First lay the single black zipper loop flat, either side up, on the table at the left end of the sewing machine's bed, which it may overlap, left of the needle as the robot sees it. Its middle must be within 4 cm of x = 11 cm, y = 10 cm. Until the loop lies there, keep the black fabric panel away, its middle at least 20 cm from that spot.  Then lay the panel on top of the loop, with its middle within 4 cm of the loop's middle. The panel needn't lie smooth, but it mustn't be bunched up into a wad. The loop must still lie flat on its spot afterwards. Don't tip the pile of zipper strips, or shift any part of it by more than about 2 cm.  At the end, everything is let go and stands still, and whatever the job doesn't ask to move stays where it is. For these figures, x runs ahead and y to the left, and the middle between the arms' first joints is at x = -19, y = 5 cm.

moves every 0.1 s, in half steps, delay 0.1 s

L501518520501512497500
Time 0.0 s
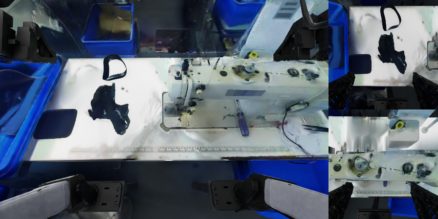C562 R572551309499590544600500501094 L428551306499590543600501501094

L502536537502522495500
L505562566504540489491
L506576588507552486491
L510584608512566483483
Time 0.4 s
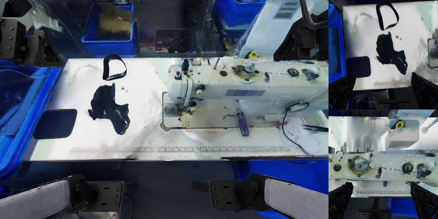C562 R572551309499590544600500501094 L428559311505591541600499491088

L514586617516574481488
L516586621519578480482
L518588620520580477488
L518582618520580477482
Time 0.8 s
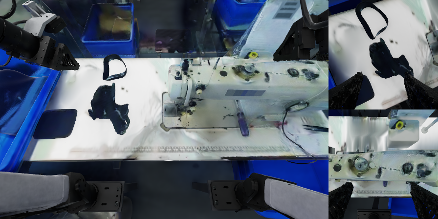C562 R572551309499590544600500501094 L428576327526590534591489461065

L515572619525580477488
L519564609526576476486
L522564592522572476492
L527562567515554480500
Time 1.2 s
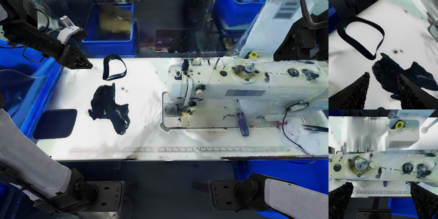C562 R572551309499590544600500501094 L428593347545585527570485431045

L534560544507536483500
L539550517501522484500
L543542515502514486500
L533522513504510489500
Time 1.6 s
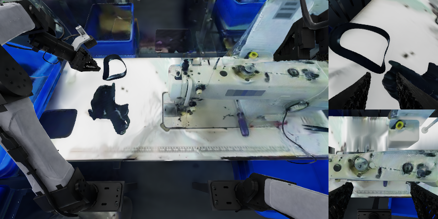C562 R572551309499590544600500501094 L429605355552583521557485419043

L526512508504506489500
L521510497499504489500
L519510493497504488500
L518506491497504488500
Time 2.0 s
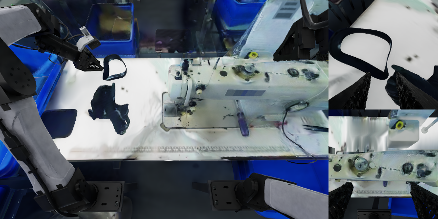C562 R572551309499590544600500501094 L430606357552582523556488418043

L518506491497504488500
L516506492495504489500
L514508491494502492500
L509508491495502494500
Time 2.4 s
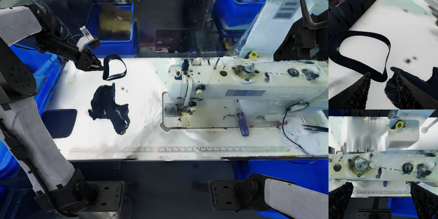C562 R572551309499590544600500501094 L432606357555580523555486417043

L506502490
L503498492
L501500493
L500500496
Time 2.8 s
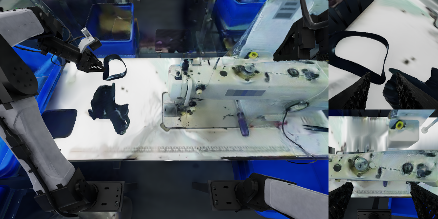C562 R572551309499590544600500501094 L433607356557579521554484417043

hold
hold
hold
hold
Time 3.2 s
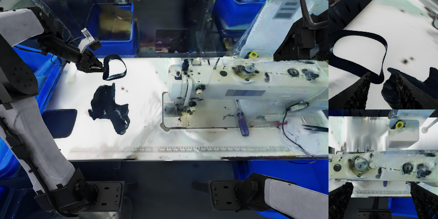C562 R572551309499590544600500501094 L433607356557579521554483417043

L507518501501502502492
L516536501501504502492
L527556505501506502489
L528566518505506502493
L523564525508504503500
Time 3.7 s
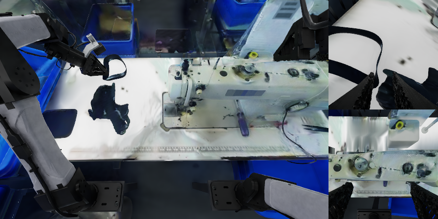C562 R572551309499590544600500501094 L436612353558579517551480417030

L517560525509502505500
L510546526509498505500
L508542525509498505500
L508538521506498504500
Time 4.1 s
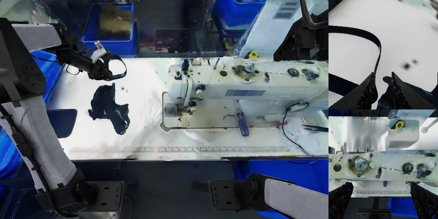C562 R572551309499590544600500501094 L439619355559579517549481415028

L506534517503498505500
L497518517503496505500
L491506518504494505500
L488506517504494505500
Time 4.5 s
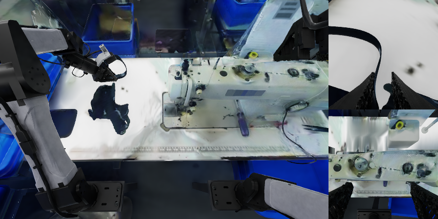C562 R572551309499590544600500501094 L442623355560579516548481414028

L490506516504494505500
L490506511503496505500
L493506508
L493506503
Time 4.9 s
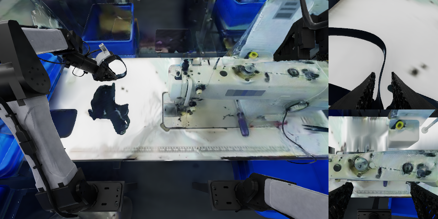C562 R572551309499590544600500501094 L441623357558579518549483415028

L496504502
hold
hold
hold
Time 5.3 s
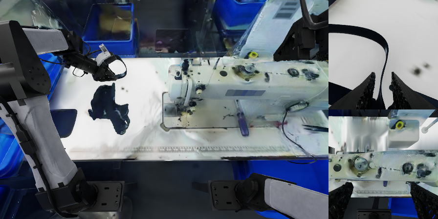C562 R572551309499590544600500501094 L440624357557580518550483415028

hold
L500496500502500499472
L500496500502500499472
L501498502502500499491
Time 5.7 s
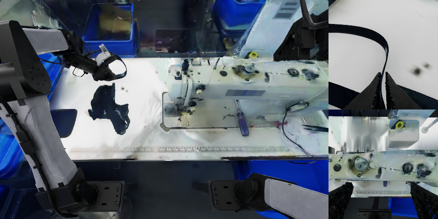C562 R572551309499590544600500501094 L440624357557580518550484415005

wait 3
L499484498
L497470499
L501448493
L503426488
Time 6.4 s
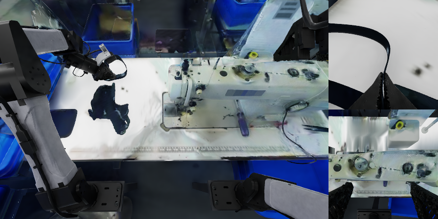C562 R572551309499590544600500501094 L440624357557580518550484415004

L510412480
L517400474
L514408482
L510428484
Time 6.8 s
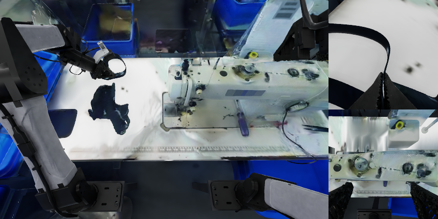C562 R572551309499590544600500501094 L441618355557580518550483415004

L510456484
L509470482
L510470484
L508470485
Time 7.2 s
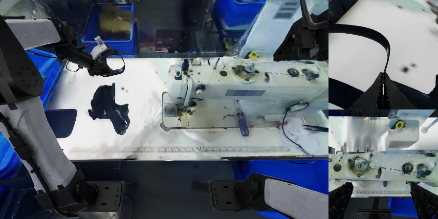C562 R572551309499590544600500501094 L441614355557580519551484415004

L508470489
L505472496
L504482498
L502494499
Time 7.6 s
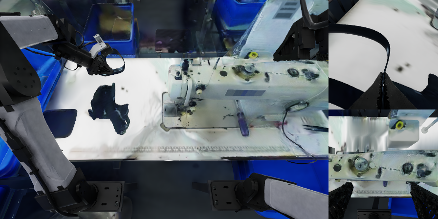C562 R572551309499590544600500501094 L442611354557580519550484415004

hold
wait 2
L518500482
L535500461500502500497
L558494437502504499497
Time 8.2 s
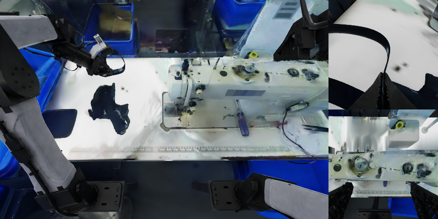C562 R572551309499590544600500501094 L444612348558580515550479416004

L570482433510506502497
L580480426514504502497
L586484421515504504497
L589492418514502502497
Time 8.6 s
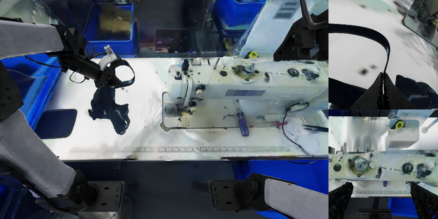C562 R572551309499590544600500501094 L457610333559580511546477414004

L590498419515502504497
L586504421515500504497
L585506424515500504497
L578510436513496505497
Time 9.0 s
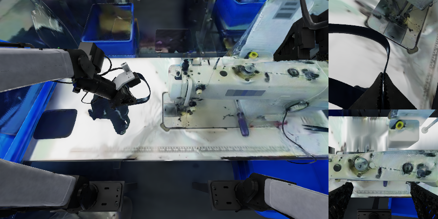C562 R572551309499590544600500501094 L476609308560580507540477411004

L574512447513492505497
L556532469513488505497
L542548486512486503497
L522558514514486502497
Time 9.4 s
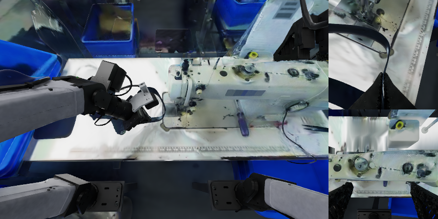C562 R572551309499590544600500501094 L487614293559580504537477410004

L510558535516486501497
L505548547518490500497
L504544545516492501497
L504528540516494501497
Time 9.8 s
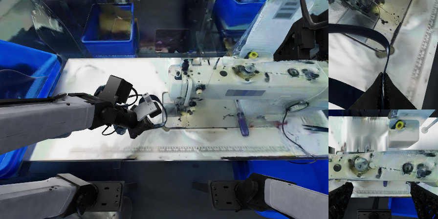C562 R572551309499590544600500501094 L488620293559580507541477412004

L502516537514496502497
L499514531512496503525
L498514528511496504525
L497514526509496505517
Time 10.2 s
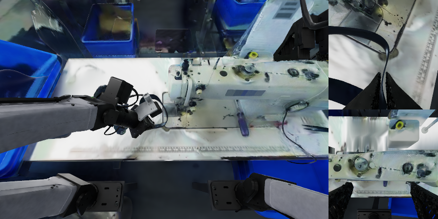C562 R572551309499590544600500501094 L489621294560579510541479411019

L496516524509496505500
L496512520507496505500
L499506516506498504500
L499502512
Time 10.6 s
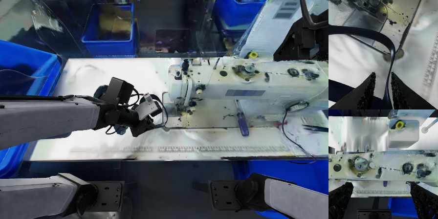C562 R572551309499590544600500501094 L488623296559580512543482411027

L501500506
hold
hold
hold
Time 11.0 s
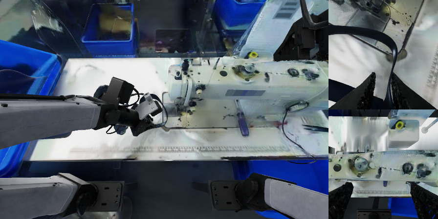C562 R572551309499590544600500501094 L488624297558580513543484411027

hold
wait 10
L496492495
L490484494
L484472490
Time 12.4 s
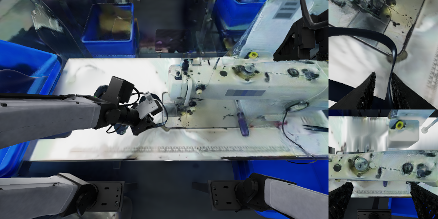C562 R572551309499590544600500501094 L488623298558580513543484411027

L480460490
L478448491
L475448490
L482464486
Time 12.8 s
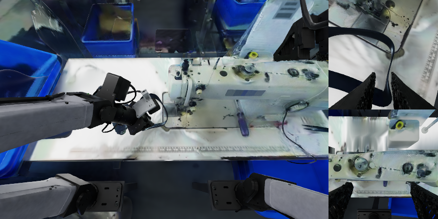C562 R572551309499590544600500501094 L486619297557581514544484412027

L489478485
L495488485
L497488490
L499486494502502495500
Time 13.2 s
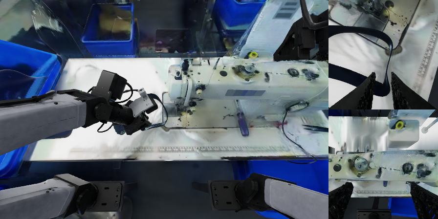C562 R572551309499590544600500501094 L484617296556582513544484412027

L500486496502502495500
L501486497502502495500
L500492496
L501498497
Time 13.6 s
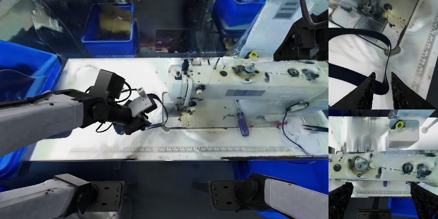C562 R572551309499590544600500501094 L484615296558581513543484411027

hold
hold
hold
L484482499503494501500
L467462496503490501500
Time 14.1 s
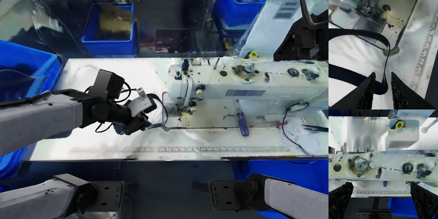C562 R572551309499590544600500501094 L484615295558580513543483411027

L430456498505472502500
L402462500506456504500
L381480497504444505500
L370502489499436507500
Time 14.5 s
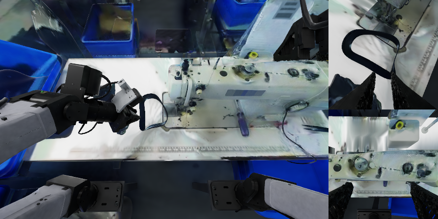C562 R572551309499590544600500501094 L471604299555576533560492420027

L363516488496432506500
L363518492496432506500
L362522495498430505500
L365524496498432505500
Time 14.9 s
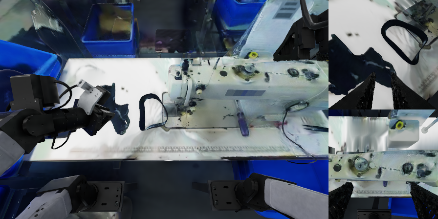C562 R572551309499590544600500501094 L451602299540575552582495443027

L363528497500432504500
L362526504504430505500
L367534510507432505500
L374540514510436506500
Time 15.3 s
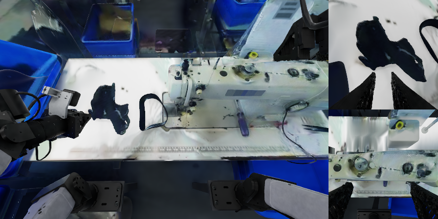C562 R572551309499590544600500501094 L430605298519575563597496476027

L388550516508450507500
L400552517508460507500
L419546516508474507500
L434542514507484510500
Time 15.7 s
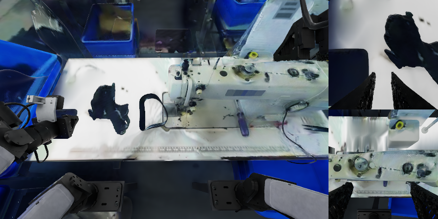C562 R572551309499590544600500501094 L415613298504574567600495500027

L452520516508490512500
L471510514507496510500
L485506510506498508500
L489508505503498505500
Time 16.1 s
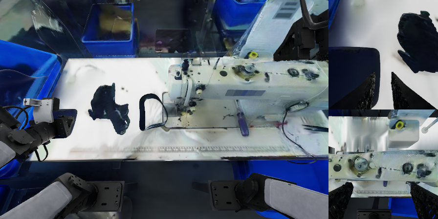C562 R572551309499590544600500501094 L409616300499573568600497505027

L494510501
L496514500
L496512500
L496508500
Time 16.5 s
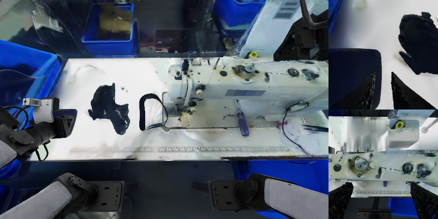C562 R572551309499590544600500501094 L409616300498572569600498505027

L496502500
L496500500
L496502497
L498502496
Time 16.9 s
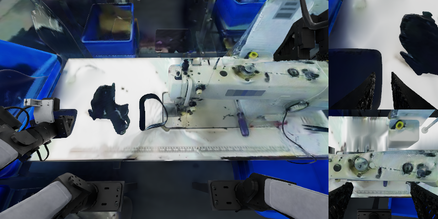C562 R572551309499590544600500501094 L409617300497572570600499505027

hold
hold
hold
L499506498
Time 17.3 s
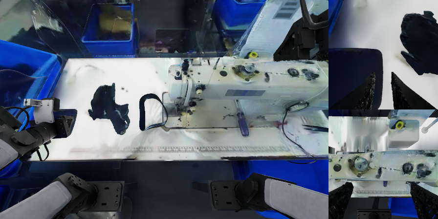C562 R572551309499590544600500501094 L408617300497572569600500505027

L499512498
L499512498
L497514499
L496512500
L495510503
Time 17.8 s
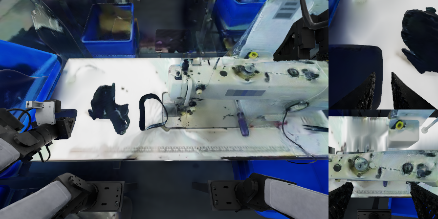C562 R572551309499590544600500501094 L408619299497573568600499506027

L497510504
L495510504
L495508504
L495510504
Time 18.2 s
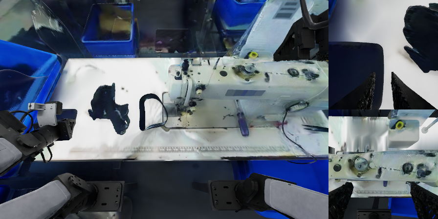C562 R572551309499590544600500501094 L408621299497573568600499506027

L498510505
L499508503
L500506504
L498504505
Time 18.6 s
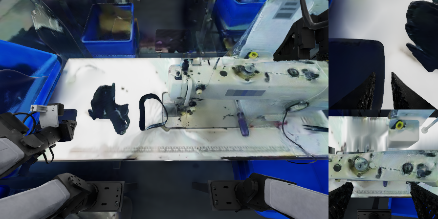C562 R572551309499590544600500501094 L408624299496573568600499507027

L499508507
L502510504
L500508504
L500500500500500500500
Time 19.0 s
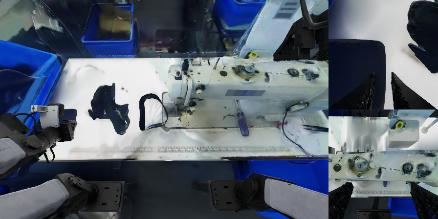C562 R572551309499590544600500501094 L407624299496572569600500506027

L500500500
hold
hold
L502500499500500500473
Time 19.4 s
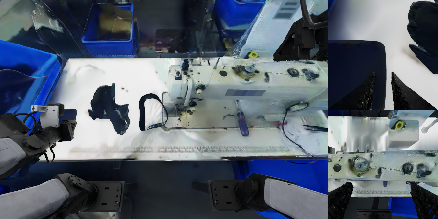C562 R572551309499590544600500501094 L407624300495572569600500506027

L502500499500500500473
L504502498499500498491
L504502498499500498493
L504502498499500498493
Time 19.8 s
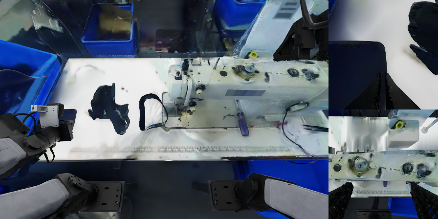C562 R572551309499590544600500501094 L406624300495572569600501507008

L504502498499500498493
L504486498
L504468498
L506442499
L504420505
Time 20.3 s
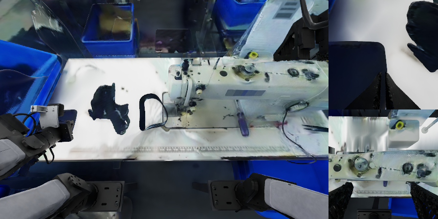C562 R572551309499590544600500501094 L407623299495573569600500506008

L511410508
L525414506
L536432501497500493493
L537442498494498492493
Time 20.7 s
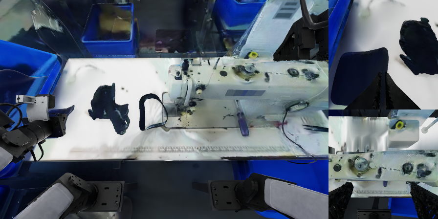C562 R572551309499590544600500501094 L409609300494571571600503505008

L521464499495496494493
L509476500497494495493
L498484501498494496493
L495482504
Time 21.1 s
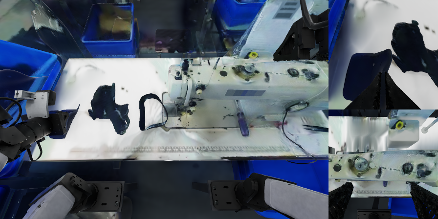C562 R572551309499590544600500501094 L413606299496573568600500505008

L494478510
L493476512506498504493
L493478512506498504493
L495484507
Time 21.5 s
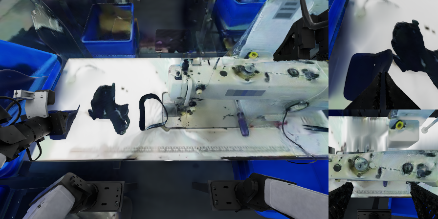C562 R572551309499590544600500501094 L413605299496574568600499506008

L496488506
L497492504
L499498503
hold
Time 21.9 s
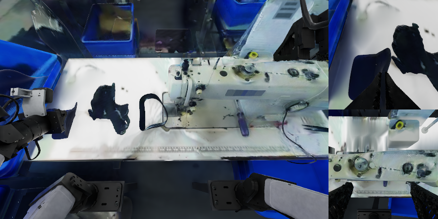C562 R572551309499590544600500501094 L413604300495573569600500507008

hold
L521486503500502500493
L543472506
L576460515499494498493
L591458519498482496493
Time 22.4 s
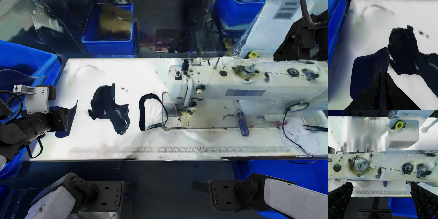C562 R572551309499590544600500501094 L418600302496571570600502504008

L596476529495464494493
L583492538492446493493
L567506552491436495493
L554510563493430499493
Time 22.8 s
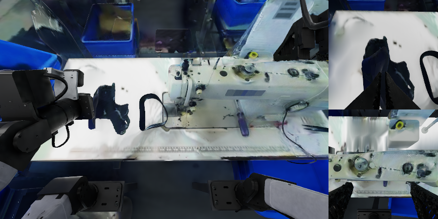C562 R572551309499590544600500501094 L441593308498571571600499503008

L549510570499438503493
L551498573507452501493
L558488574514488493493
L569490575515522489493
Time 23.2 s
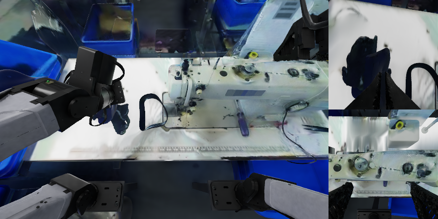C562 R572551309499590544600500501094 L456596318486576564598500521008

L573496565511550486493
L586500559507574483493
L584498546506584484493
L585498535504590485493
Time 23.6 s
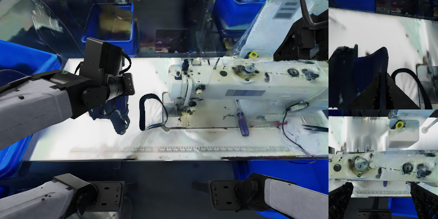C562 R572551309499590544600500501094 L465596326506574567600491502008

L586500512501596484493
L583502493501602484493
L572504466499604483493
L562508444497606484493
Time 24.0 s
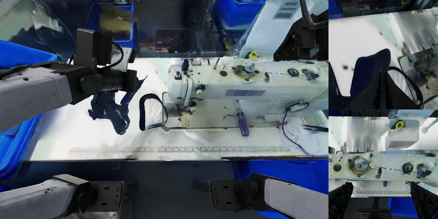C562 R572551309499590544600500501094 L475595329538572558591483462008

L554518419490604485493
L551528403484604485493
L553550379479596484493
L553564364476588483493
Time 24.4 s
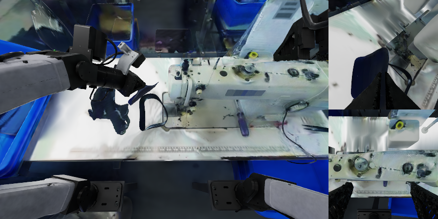C562 R572551309499590544600500501094 L482596322563571532564477426008

L546576365478564486493
L541584372481544487493
L533584384482528491493
L527570414491516491493
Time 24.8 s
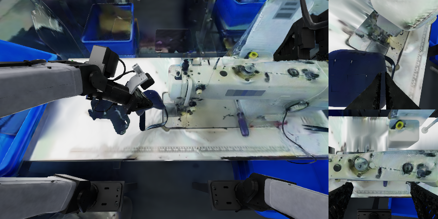C562 R572551309499590544600500501094 L488606305571570506540468414008

L522544448500510491493
L518530463502506490493
L512512479500504491493
L507506483498502492493
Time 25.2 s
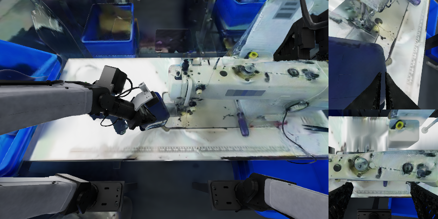C562 R572551309499590544600500501094 L490614297571570502535467412008

L505502482497502493493
L504504480495502494493
L502504477495502494493
L502506477493504495493
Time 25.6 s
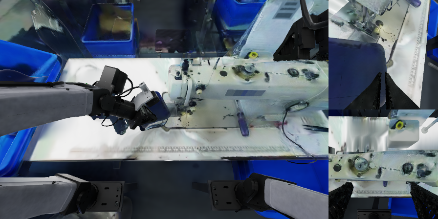C562 R572551309499590544600500501094 L491614298572569503535468412008

L503504479493504495493
L504500485496502495493
L501502488
L501502493
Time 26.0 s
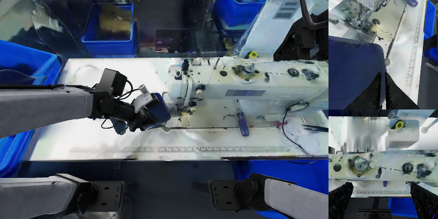C562 R572551309499590544600500501094 L491614295573568501534465412008

hold
hold
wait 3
L499500503500500500523
L499500503500500500523
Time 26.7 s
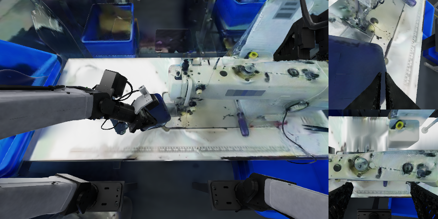C562 R572551309499590544600500501094 L491614295574568500533464413013

L499500503500500500517
hold
hold
hold
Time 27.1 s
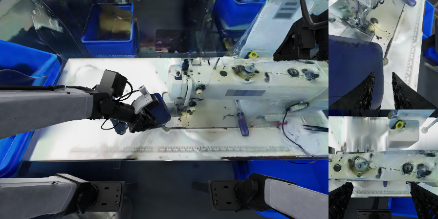C562 R572551309499590544600500501094 L491614295574567500533464413030

L492488502
L485474501
L473450500
L460428499
L444412494501502502540
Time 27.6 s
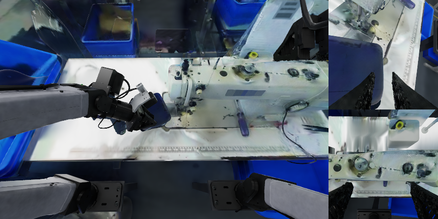C562 R572551309499590544600500501094 L489610296574567502534465413030

L431408482496504502540
L429416472492506502540
L432424464490508503525
L444438458487510502514
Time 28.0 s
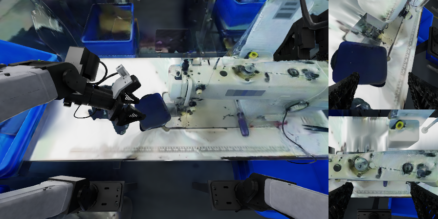C562 R572551309499590544600500501094 L479595299574567507537469412086

L454444455489512501500
L472462460488510499500
L487480464490508498500
L496492469490508498500
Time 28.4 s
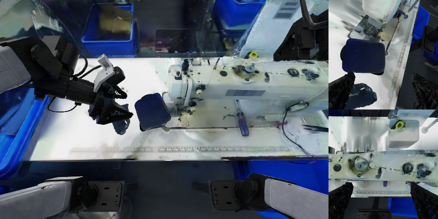C562 R572551309499590544600500501094 L472588297574568505535469412094

L498494477491506500500
L498494481493504499500
L498494486493502499500
L497494490
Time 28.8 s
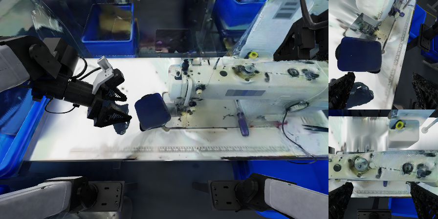C562 R572551309499590544600500501094 L472587295574567502533467412094

L499496494
L501498497
hold
hold
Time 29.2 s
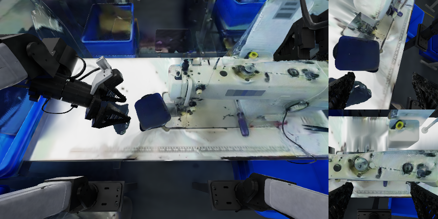C562 R572551309499590544600500501094 L472587294574567500532465412094

hold
hold
hold
hold
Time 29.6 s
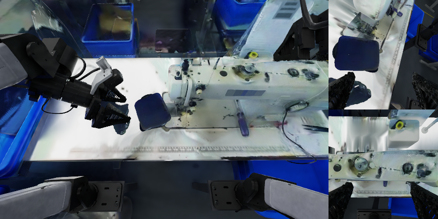C562 R572551309499590544600500501094 L472587294574567500532465412094

hold
hold
hold
hold
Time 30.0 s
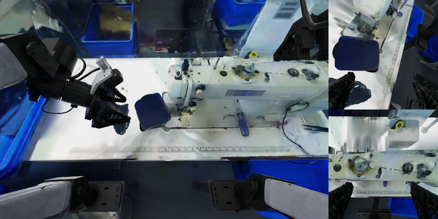C562 R572551309499590544600500501094 L472587294574567500532465412094

hold
hold
hold
hold
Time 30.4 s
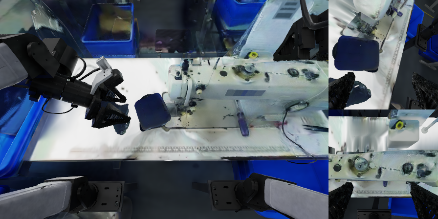C562 R572551309499590544600500501094 L472587294574567500532465412094

done
